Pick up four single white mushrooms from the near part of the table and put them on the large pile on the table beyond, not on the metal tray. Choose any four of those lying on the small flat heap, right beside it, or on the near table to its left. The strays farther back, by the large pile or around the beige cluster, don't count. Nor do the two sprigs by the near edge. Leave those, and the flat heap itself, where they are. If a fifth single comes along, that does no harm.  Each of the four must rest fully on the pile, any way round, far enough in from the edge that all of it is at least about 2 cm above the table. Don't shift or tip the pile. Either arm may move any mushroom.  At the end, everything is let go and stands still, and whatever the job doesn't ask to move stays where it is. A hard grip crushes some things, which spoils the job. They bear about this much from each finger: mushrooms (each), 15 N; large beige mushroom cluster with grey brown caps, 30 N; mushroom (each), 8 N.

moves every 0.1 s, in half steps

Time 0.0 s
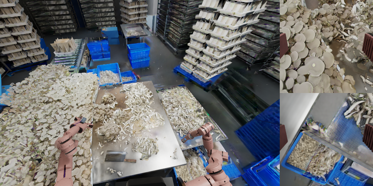C545 R606778375496595530570482569081e642749330 L392707378491566575589540476082e363703329

R497502500e498500501
R489508495497504502500e493504500 L503504498
R478510493495508506500e485504503 L504504499
R465514493491512509500e477506506
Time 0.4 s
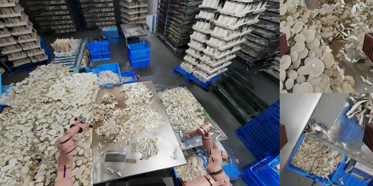C545 R605779375495596529573484566081e641749331 L392707378491566575589540476082e363703329

R454518491490516510500e469506507
R444518486488518511500e462508509
R437520483485520510500e456508511
R429520482485522510500e452506512
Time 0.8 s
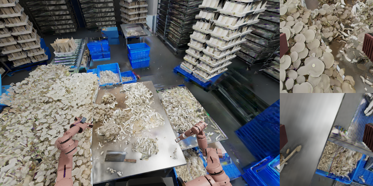C545 R591783373491597521584496554081e632751333 L392707378491566575589540476082e363703329

R422520479487524509500e446506511
R418520477486524508500e442502511
R414518472486524505500e438498512
R415514469487526502500e436496513
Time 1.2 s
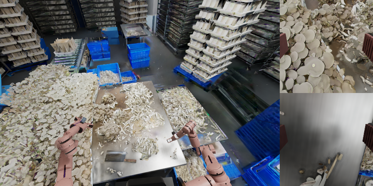C545 R574787368489598515594505535081e620751335 L392707378491566575589540476082e363703329

R415512469490526500500e433492513
R417510468493524497500e434490510
R423508466495522493500e433486508
R428506467500522493500e434484507
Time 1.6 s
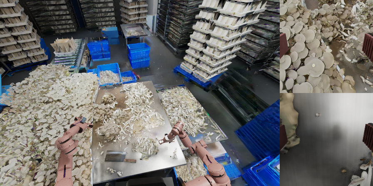C545 R557788362494599513599504515081e606749338 L392707378491566575589540476082e363703329

R432504469503524493500e437482505
R437502473507522493500e439480504
R445500477511520492500e442478501
R452498480513520494500e446478499
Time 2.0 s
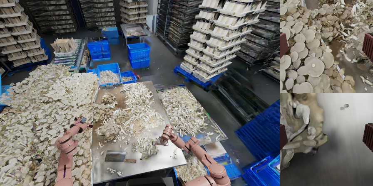C545 R545788358500598519600500498081e595745338 L392707378491566575589540476082e363703329

R457496484515518494500e450478498
R463496489517516496500e454478498
R468494493517514496500e461480496
R474494494518512497500e463482496
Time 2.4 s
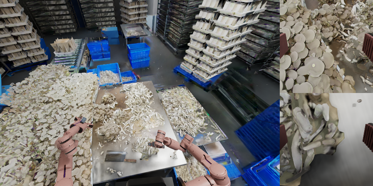C545 R536787356507595532599499483081e585740338 L392707378491566575589540476082e363703329

R478494496516510498500e472484498
R483494497512508499500e476486497
R489496498509504499500e483490497
R494500499e490496497
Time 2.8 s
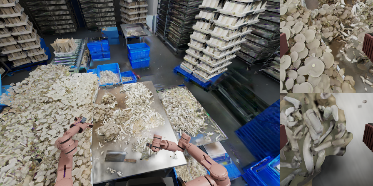C545 R533785356508591540598501478081e581737338 L392707378491566575589540476082e363703329

Re496500498
R503502498
R503502498
R503502498
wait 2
R503512500500516500460
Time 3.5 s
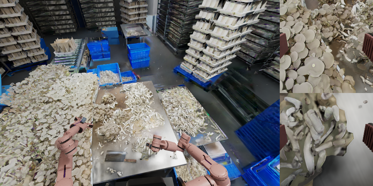C545 R532786357509591540597501476077e580738337 L392707378491566575589540476082e363703329

R504520499500530500460
R503524498500532500460
R503524498500532500464
R503524498500532500479
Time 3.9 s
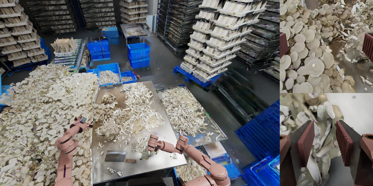C545 R534791357519591537588501453022e576739334 L392707378491566575589540476082e363703329

R504524499500532500491
R503524498500534500500
R503524498500534500500
R503524498497532500500e483494493
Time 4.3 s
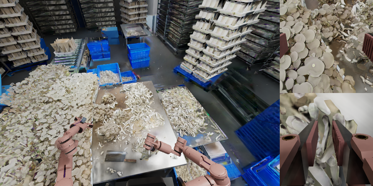C545 R535796357527591531573501432017e572740330 L392707378491566575589540476082e363703329

R503524498497532500500e484492494
R500520500500518500500
R499520498
R502516499
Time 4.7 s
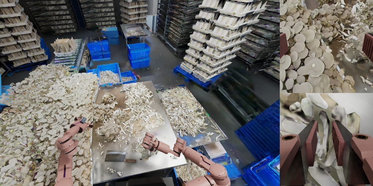C545 R534800357530591527566501425017e571740329 L392707378491566575589540476082e363703329

R502512499
R500508500
R500506500
R500502500500500500492
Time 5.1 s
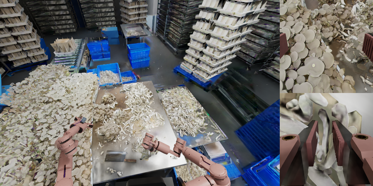C545 R534802357530591527566501425016e571741329 L392707378491566575589540476082e363703329

R502500499500500500492
R502500499500500500495
hold
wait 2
R500488500
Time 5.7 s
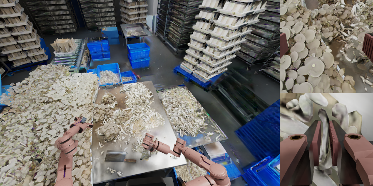C545 R534801357530591527566501425010e571740329 L392707378491566575589540476082e363703329

R500474500
R496450515504488499500
R491430533508478497500
R483430563510470498500
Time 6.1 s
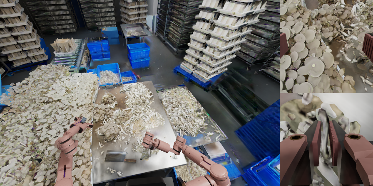C545 R532791361527590533574502433010e570735332 L392707378491566575589540476082e363703329

R479436585512466499500
R481442587513464498500
R481446581513464498500
R491470546507482500500
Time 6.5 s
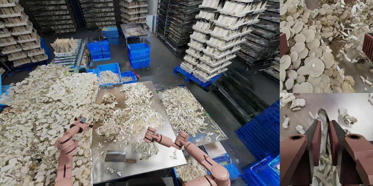C545 R529779377519586547588506454010e573728339 L392707378491566575589540476082e363703329

R499492513
hold
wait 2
R498500504500496500500e501500502
R489506515500490500500e504500502
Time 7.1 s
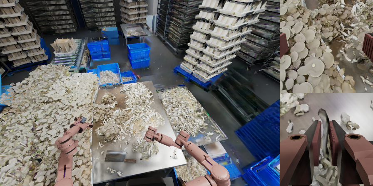C545 R528779379517586548590507456010e574727340 L392707378491566575589540476082e363703329

R480516531498484501500e508502504
R472524544497478500500e512502506
R469528556498472501500e516502508
R466530566500466503500e522506511
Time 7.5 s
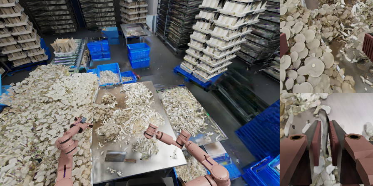C545 R520783389506587550597507475010e577728341 L392707378491566575589540476082e363703329

R465530576501462502500e525506512
R465528583504462502500e525504512
R470524590510462503500e527504510
R477520592511462502500e530506511
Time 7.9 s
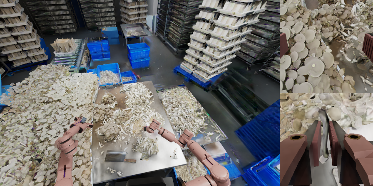C545 R512788408489584554599509506009e582729343 L392707378491566575589540476082e363703329

R484516592514466500500e527504510
R491510592517470500500e527504510
R499504589520472501500e529506509
R506500581519476499500e527506508
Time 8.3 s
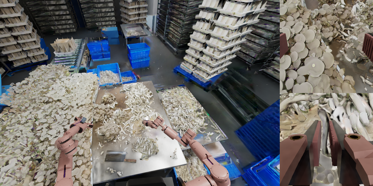C545 R510790425477577560596507528009e587729345 L392707378491566575589540476082e363703329

R511496571518480497500e522502507
R511494558516484498500e519502506
R513496542513490498500e515502504
R510498525506496498500e508502501
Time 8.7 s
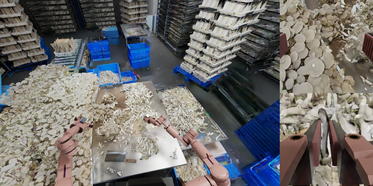C545 R512788438470569566591501541009e591730346 L392707378491566575589540476082e363703329

R504500509e503500500
hold
hold
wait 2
R500508507
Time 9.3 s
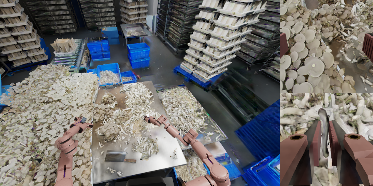C545 R513789439470569566591500541009e591730346 L392707378491566575589540476082e363703329

R503518515503500500500
R504522517
R504518512
R501516509
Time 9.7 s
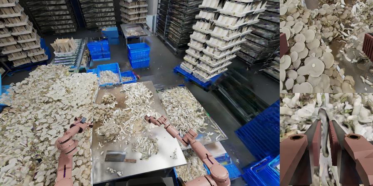C545 R514793443471569567591500540009e589730346 L392707378491566575589540476082e363703329

R502520506
R502516503
R500512500
R500506500500500500505
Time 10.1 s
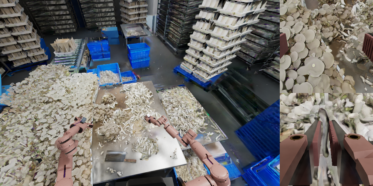C545 R514795443471568567591500540010e588730345 L392707378491566575589540476082e363703329

R500502500500500500505
hold
hold
hold
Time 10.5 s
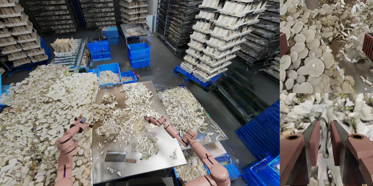C545 R514795443471568567591500540013e588730345 L392707378491566575589540476082e363703329

hold
R500488500
R500474500
R498450484492508499530
R497432468485518496530
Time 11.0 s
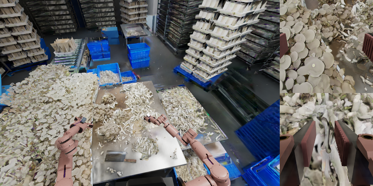C545 R515790440475572564593501536030e587727346 L392707378491566575589540476082e363703329

R489426442481522494520
R484432418477526494500
R483438417477526494500
R482444419478526493500
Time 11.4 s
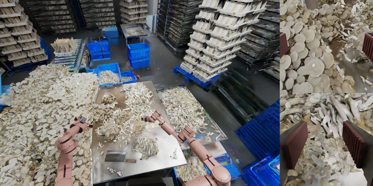C545 R513776424490584554599501516042e577716346 L392707378491566575589540476082e363703329

R488468455488514496500
R490488490
hold
hold
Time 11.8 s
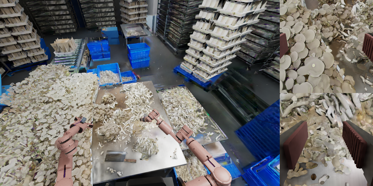C545 R510773420492585551599501513042e572712344 L392707378491566575589540476082e363703329

hold
R498508487e499508498
R484528450499502496500e495526489
R474552404497502492500e484546477
R462564358498500494500e484564467
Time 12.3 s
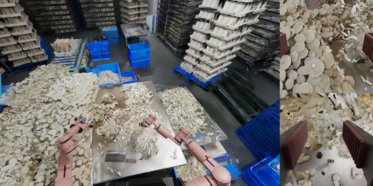C545 R507780406496586551599498511042e570718341 L392707378491566575589540476082e363703329

R462566328499498496500e486574459
R467560310e483572451
R476548309498498501500e483566448
R484532328499500506500e485556452
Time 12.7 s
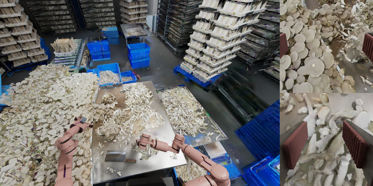C545 R502792368497586550599498510042e567732332 L392707378491566575589540476082e363703329

R492518364500500507500e491542460
R496508417e496524476
R497502468e499510491
R500500493
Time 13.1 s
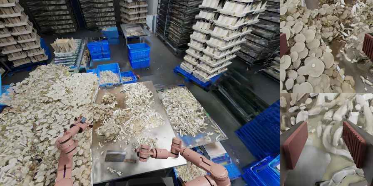C545 R501794353494586550599500511042e566737327 L392707378491566575589540476082e363703329

hold
hold
hold
R503512500498500501482
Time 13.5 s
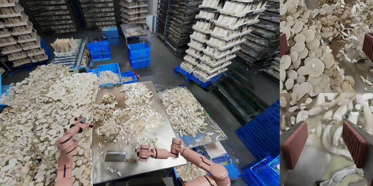C545 R501794352494586550599500511039e566737327 L392707378491566575589540476082e363703329

R507524503498502501482
R507526503498502501487
R503524500
R503522500
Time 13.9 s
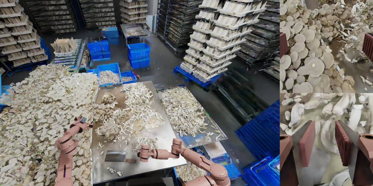C545 R501798352494587549599501511024e567739326 L392707378491566575589540476082e363703329

R502518499
R500512500
R500508500
R500506500
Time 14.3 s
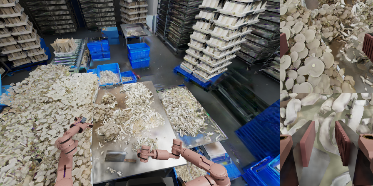C545 R502801352494587549599501510024e568740326 L392707378491566575589540476082e363703329

R500502500500500500487
R500500500500500500487
R500500500500500500492
hold
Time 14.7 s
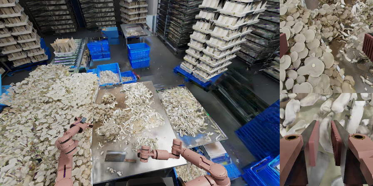C545 R502801353494587549599501510014e568740326 L392707378491566575589540476082e363703329

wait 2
R500486500
R500474500
R500450517507492503500
R501430533515482504500
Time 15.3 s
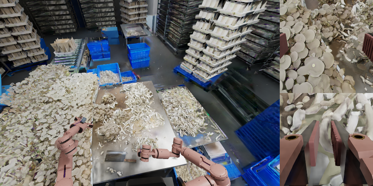C545 R502796353492586551599502513014e568739328 L392707378491566575589540476082e363703329

R504430565522476507500
R505436587525472507500
R507444590526474506500
R507448586525474507500
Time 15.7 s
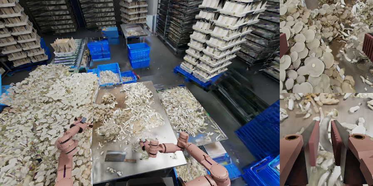C545 R502781371475574563594503535014e581734339 L392707378491566575589540476082e363703329

R507472549514484502500
R509494516
hold
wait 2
R495498506e499502498
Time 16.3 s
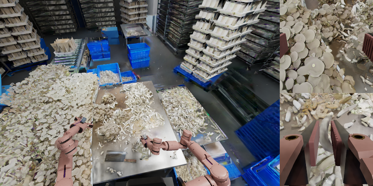C545 R504779376472571565592501538014e586733342 L392707378491566575589540476082e363703329

R482494527500500503500e496502498
R469490553e495504496
R466488580501500504500e492504496
R466488602500500507500e492506496
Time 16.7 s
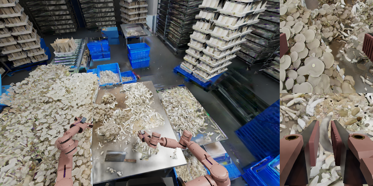C545 R496775389469570565592504540014e584733342 L392707378491566575589540476082e363703329

R477492621e488506494
R493500632500502503500e485504493
R511514637501502502500e488504494
R526528631e489506495
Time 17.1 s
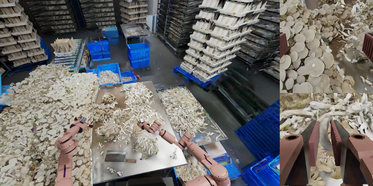C545 R496776418468568566592504540014e582734341 L392707378491566575589540476082e363703329

R537542616502502499500e489504495
R545552595500500497500e492504496
R547556574499500496500e493502497
R544554555499502496500e493500497
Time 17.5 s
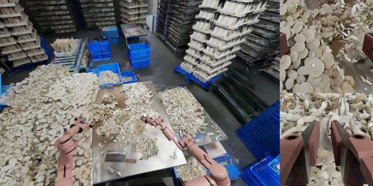C545 R505786438470568567592501540014e580735340 L392707378491566575589540476082e363703329

R533544536e493500497
R520528518e496500498
R506512505e497500500
hold
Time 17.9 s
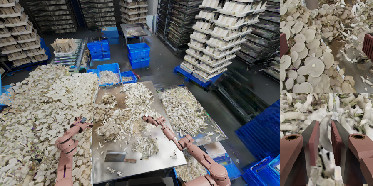C545 R509791441471569567592501540014e579735339 L392707378491566575589540476082e363703329

hold
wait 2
R497512500499498498500
R493522500499496498500
R494516499
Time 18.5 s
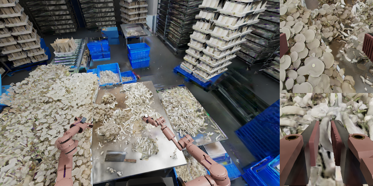C545 R508794441471569566591500541014e578735339 L392707378491566575589540476082e363703329

R496512498
R497516500
R497512500
R497508500
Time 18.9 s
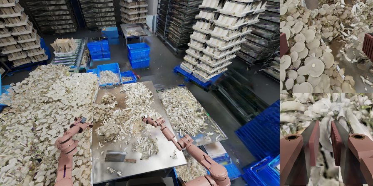C545 R507797441470569566591500541014e578734339 L392707378491566575589540476082e363703329

R500504500500500500505
R502500499499500498505
R500500500
hold
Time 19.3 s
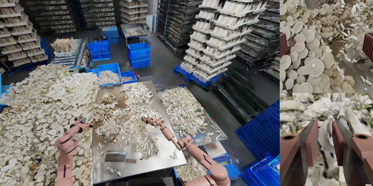C545 R507797441471570565591500541017e577734339 L392707378491566575589540476082e363703329

hold
hold
R500486500
R500474500
R500450486497510500525
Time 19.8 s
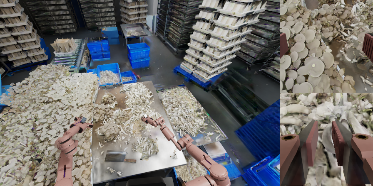C545 R507793440472570565592500540021e576733339 L392707378491566575589540476082e363703329

R503432469492522499525
R501426443489528498517
R500432420487532499500
R499440415487532499500
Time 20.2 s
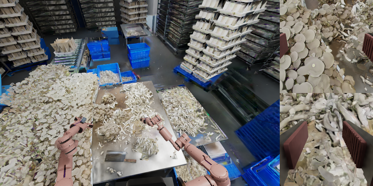C545 R509780427487577563598502518041e571730337 L392707378491566575589540476082e363703329

R498446421486532498500
R496468456492518499500
R495488489
hold
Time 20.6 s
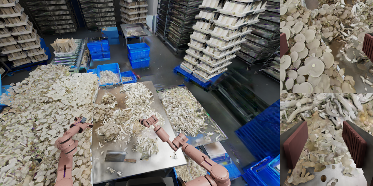C545 R507773418494580560600503507041e565726335 L392707378491566575589540476082e363703329

hold
hold
R498512484499502498500e498510494
R500538441495506496500e494530477
R501566387493512493500e491554455
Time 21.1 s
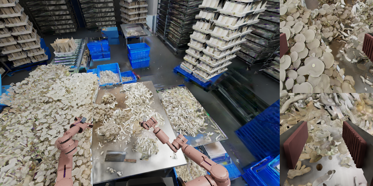C545 R509779410499581558600500502041e565730332 L392707378491566575589540476082e363703329

R502578342490516492500e486568434
R502570315490520497500e484570421
R504552311491522501500e487564416
R505532326493520505500e488550420
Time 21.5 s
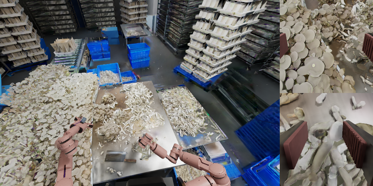C545 R511792373509585552599498486041e562743317 L392707378491566575589540476082e363703329

R506516359495518506500e490536434
R505508413496512505500e495520457
R500502466e496506483
R498500494
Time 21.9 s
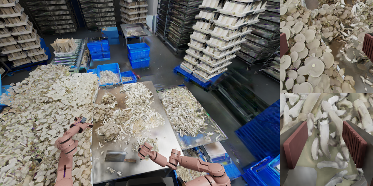C545 R511794357510586549598501479041e561747309 L392707378491566575589540476082e363703329

hold
hold
hold
R499512498499500498480
R497524500499498498480
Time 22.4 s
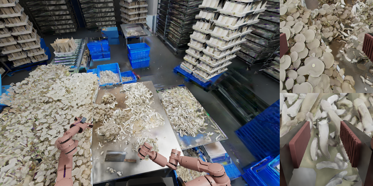C545 R511795357510586549598500479029e561748309 L392707378491566575589540476082e363703329

R497524500500498500486
R500522500
R502522499e510500515
R502518499e508498519
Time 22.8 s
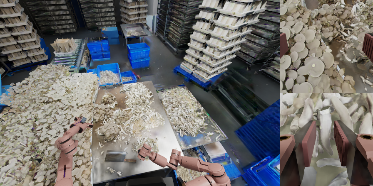C545 R510800356509587549598501480022e562749309 L392707378491566575589540476082e363703329

R502510503
R500508500
R500504500
R500502500500500500489
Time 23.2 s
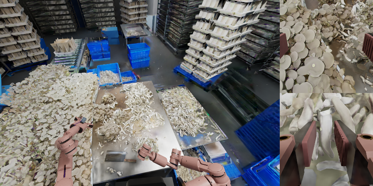C545 R510801357509587549598501480020e563749310 L392707378491566575589540476082e363703329

R500500500500500500489
R500500500500500500493e501496509
hold
hold
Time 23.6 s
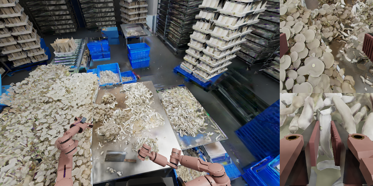C545 R510801356509587549598501480013e563749310 L392707378491566575589540476082e363703329

hold
R500488500
R500474500
R497450517506490501500
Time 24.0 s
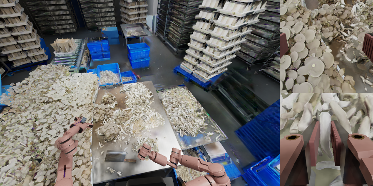C545 R510797357509586550598501481013e563747312 L392707378491566575589540476082e363703329

R494430533508478501500
R492430565513472501500e528482561
R491436587517468503500
R493442591517466503500
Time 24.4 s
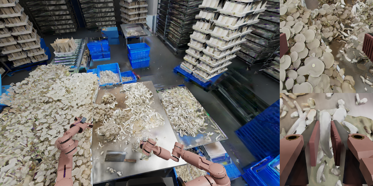C545 R509785368498582557600502501013e568745322 L392707378491566575589540476082e363703329

R493448583517466503500
R497472548510482500500
R505494514
hold
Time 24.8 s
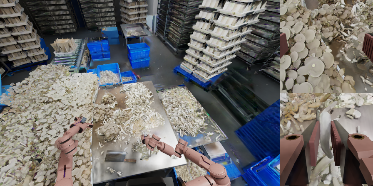C545 R508778380489577563599502515013e574744329 L392707378491566575589540476082e363703329

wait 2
R496500505e501498502
R489502522500496500500e500496503
R482508544500492500500e502496506
R478510562500492500500e500492507
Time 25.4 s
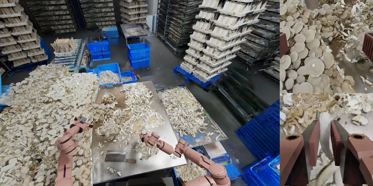C545 R504779386486577562598502520013e574743329 L392707378491566575589540476082e363703329

R476514578502490499500e497490510
R477516592502488499500e498488511
R483520600503486500500e499488513
R488522604504486502500e500488514
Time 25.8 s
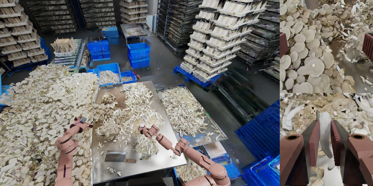C545 R500782403480576562596501529013e573741331 L392707378491566575589540476082e363703329

R495526604504488502500e498484514
R500526598506490501500e498482514
R506526589507492503500e498484514
R509524579507492503500e499486513
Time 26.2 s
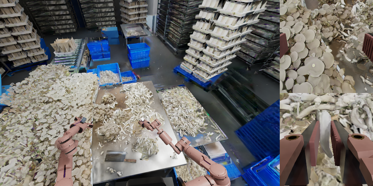C545 R499788426473572564592501538013e573738334 L392707378491566575589540476082e363703329

R513522567506494501500e500486510
R512516552504496502500e500488510
R510512535504496502500e502494506
R507508520e502498503
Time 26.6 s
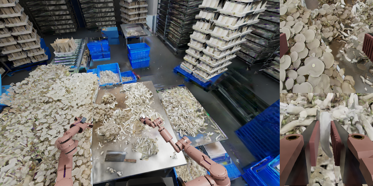C545 R501790436470569566591500542013e573735336 L392707378491566575589540476082e363703329

R503504508e501498502
hold
hold
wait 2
R502510506
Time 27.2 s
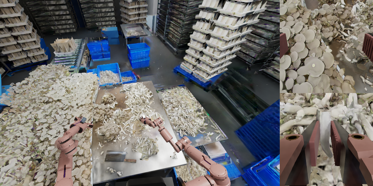C545 R502792437470569565591500542013e573735336 L392707378491566575589540476082e363703329

R504520512501502502500
R503514508
R501512502
R501514502
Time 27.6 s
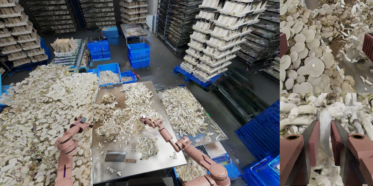C545 R502795439470569566591501541013e573735336 L392707378491566575589540476082e363703329

R501512502
R500508500
R500504500500500500505
R500500500500500500505
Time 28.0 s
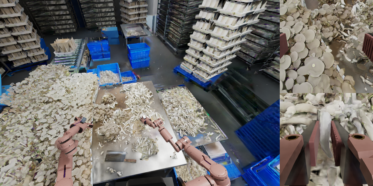C545 R503796439470569566591501540015e573734336 L392707378491566575589540476082e363703329

R500500500500500500505
hold
hold
hold
R500488500
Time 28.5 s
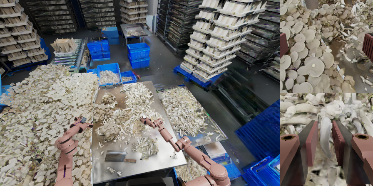C545 R503796439470569566591501540017e573734336 L392707378491566575589540476082e363703329

R500474500
R504450485496512501525
R511430470493522500525
R516426447493528500516
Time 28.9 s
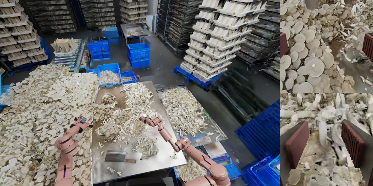C545 R506785434478572566596502529040e571734335 L392707378491566575589540476082e363703329

R518434421490534500500
R517444417488534501500
R516448422488534501500
R507468458494518499500
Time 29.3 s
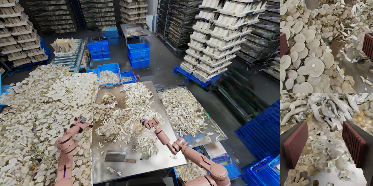C545 R509774418494577563600504505041e565733331 L392707378491566575589540476082e363703329

R496488491
hold
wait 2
R502506489498502501500e500506497
R510522461496508498500e501518487
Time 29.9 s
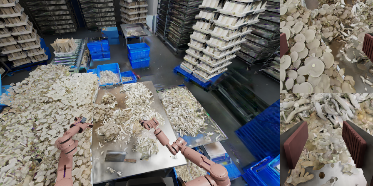C545 R508774417494577563600504504041e564732330 L392707378491566575589540476082e363703329

R519542423492514496500e502532474
R529554392489520495500e505546465
R531558363489524495500e504552453
R536554345490528497500e505554445
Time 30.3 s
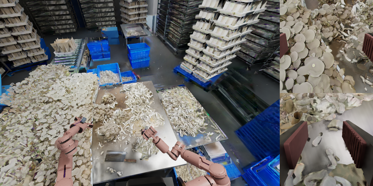C545 R516784395507582557599500488041e564741323 L392707378491566575589540476082e363703329

R540546335492530499500e507552441
R543536335491528501500e509548443
R542526344493526505500e510542444
R539516365495524503500e509534450
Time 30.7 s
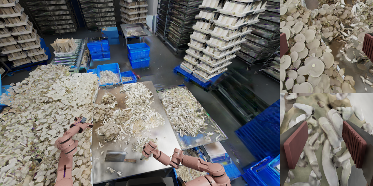C545 R526793357519585549593500464041e566751311 L392707378491566575589540476082e363703329

R531508398495518503500e505522462
R516504440497510502500e504512478
R506502477e501504492
R501500494
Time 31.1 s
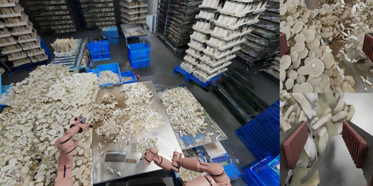C545 R529794346521586546591500458041e567754306 L392707378491566575589540476082e363703329

hold
hold
hold
R498512501500500500479
R498524501500498500479
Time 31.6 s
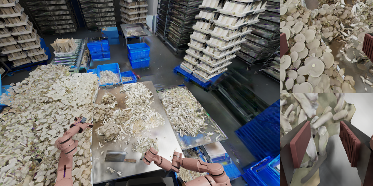C545 R529795346521587546591501458028e567754306 L392707378491566575589540476082e363703329

R499526498500498500486
R500522497
R502522499
R500518500
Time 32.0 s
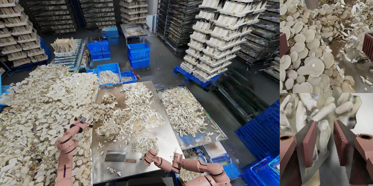C545 R528799345520587546591501458020e568756304 L392707378491566575589540476082e363703329

R500512500
R502508499
R502506499e504498512
R500502500500500500490e504496512
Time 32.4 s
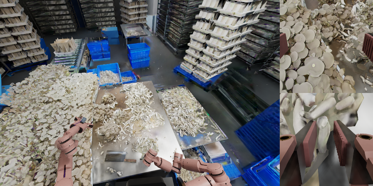C545 R528801345520587546591501458019e569756305 L392707378491566575589540476082e363703329

R500500503500500500490
R500500500500500500493
hold
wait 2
R500488500
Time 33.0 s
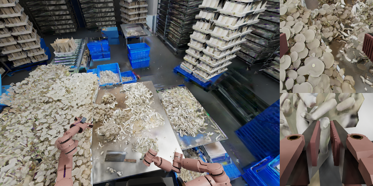C545 R528801345520587546591501458012e569756306 L392707378491566575589540476082e363703329

R500474500
R494450516504488499500
R489430532508478501500
R478428559511470502500
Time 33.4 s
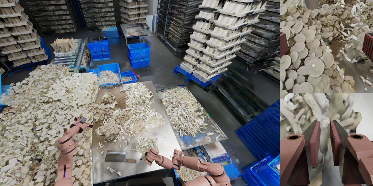C545 R527790350514585551595502469012e569753311 L392707378491566575589540476082e363703329

R471436581513466501500
R472442586514466500500
R474446582514466500500
R488470545507480500500
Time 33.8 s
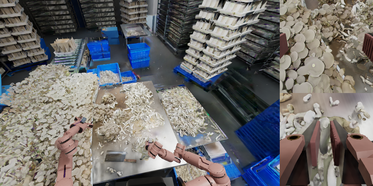C545 R521779365502580560600503493012e572749321 L392707378491566575589540476082e363703329

R499492513
hold
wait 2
R498500504e500500500
R490502517502498499500e500498503
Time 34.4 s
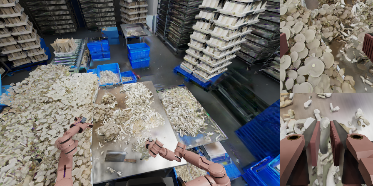C545 R521778368501579561600503495012e573748322 L392707378491566575589540476082e363703329

R480504534502494499500e498496504
R474504550500490497500e497494507
R470506565500488497500e497490510
R466510577503486498500e496488512
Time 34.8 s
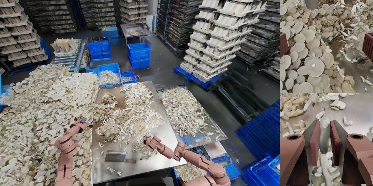C545 R514779379496579562600502504012e572747324 L392707378491566575589540476082e363703329

R465512586502486496500e495486513
R465514593502484496500e493482515
R465516596503482498500e494482516
R469520598502482499500e494482516
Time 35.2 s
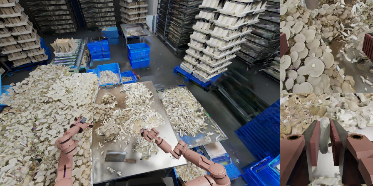C545 R506782400490577563598499518012e570743327 L392707378491566575589540476082e363703329

R473522597503482500500e494480516
R477524592504484502500e496480515
R481524584504486502500e494480516
R484520578505486504500e494478516
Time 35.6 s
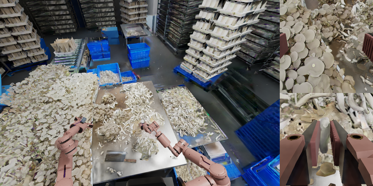C545 R500787419480575563595499530012e569739330 L392707378491566575589540476082e363703329

R486518571507486503500e496480515
R489518561507488503500e496480512
R491514550505490504500e496482512
R494512541505492504500e498486511
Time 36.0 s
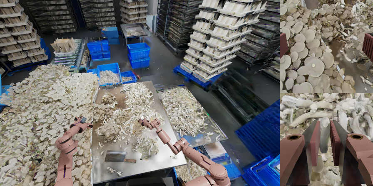C545 R498790431473571565592500539012e568735333 L392707378491566575589540476082e363703329

R496510532505494504500e499488508
R499508523e497490507
R499504513e498492504
Re500498500
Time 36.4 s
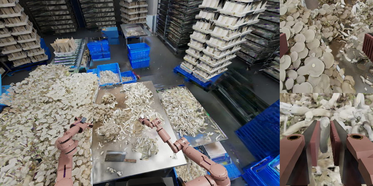C545 R498791436471570566592500540012e568733334 L392707378491566575589540476082e363703329

hold
hold
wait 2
R496510498501498502500
R493522497
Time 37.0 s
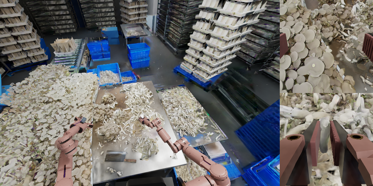C545 R498792437470569566591500541012e568733334 L392707378491566575589540476082e363703329

R496520498
R497514500
R498516501
R500514500
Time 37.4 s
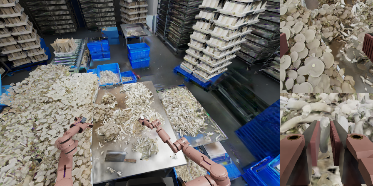C545 R498796437470569566591500541012e568732334 L392707378491566575589540476082e363703329

R499508498
R499504498500498500506
R500502500500498500506
hold
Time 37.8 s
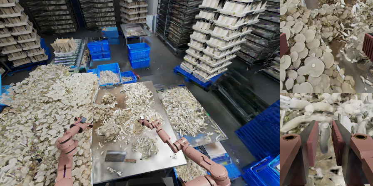C545 R497796436469569566591500542016e568732334 L392707378491566575589540476082e363703329

hold
hold
hold
R502486499
R500474500
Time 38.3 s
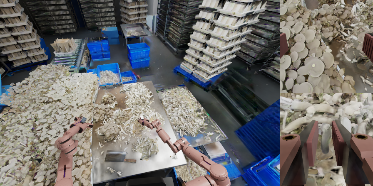C545 R496794436469569566591501542016e568734334 L392707378491566575589540476082e363703329

R509450489500500500540
R519430475500500500540
R535430453503500500540
R552440434500500500535
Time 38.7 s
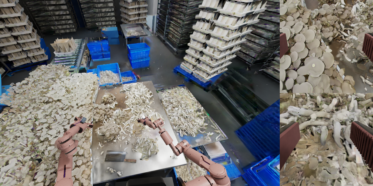C545 R500782430469569566591500542058e572741332 L392707378491566575589540476082e363703329

R552450432500500500523
R550450438503500500511
R527474466
R507494493
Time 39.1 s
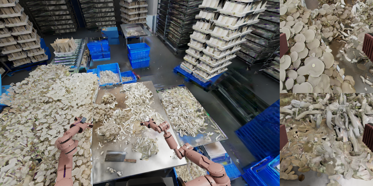C545 R510773418469568566591500542081e579749328 L392707378491566575589540476082e363703329

hold
hold
hold
hold
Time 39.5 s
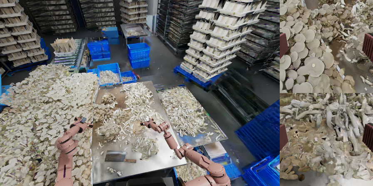C545 R510773418469568566591500542081e580749328 L392707378491566575589540476082e363703329

hold
hold
hold
hold
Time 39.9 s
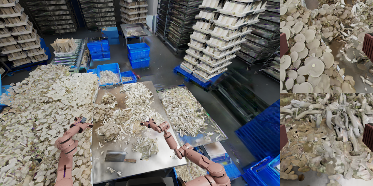C545 R510773418469568566591500542081e580749328 L392707378491566575589540476082e363703329

hold
hold
hold
hold
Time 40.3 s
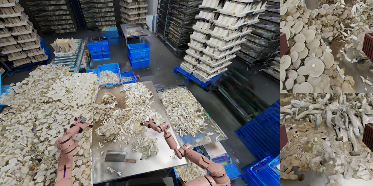C545 R510773418469568566591500542081e580749328 L392707378491566575589540476082e363703329

done
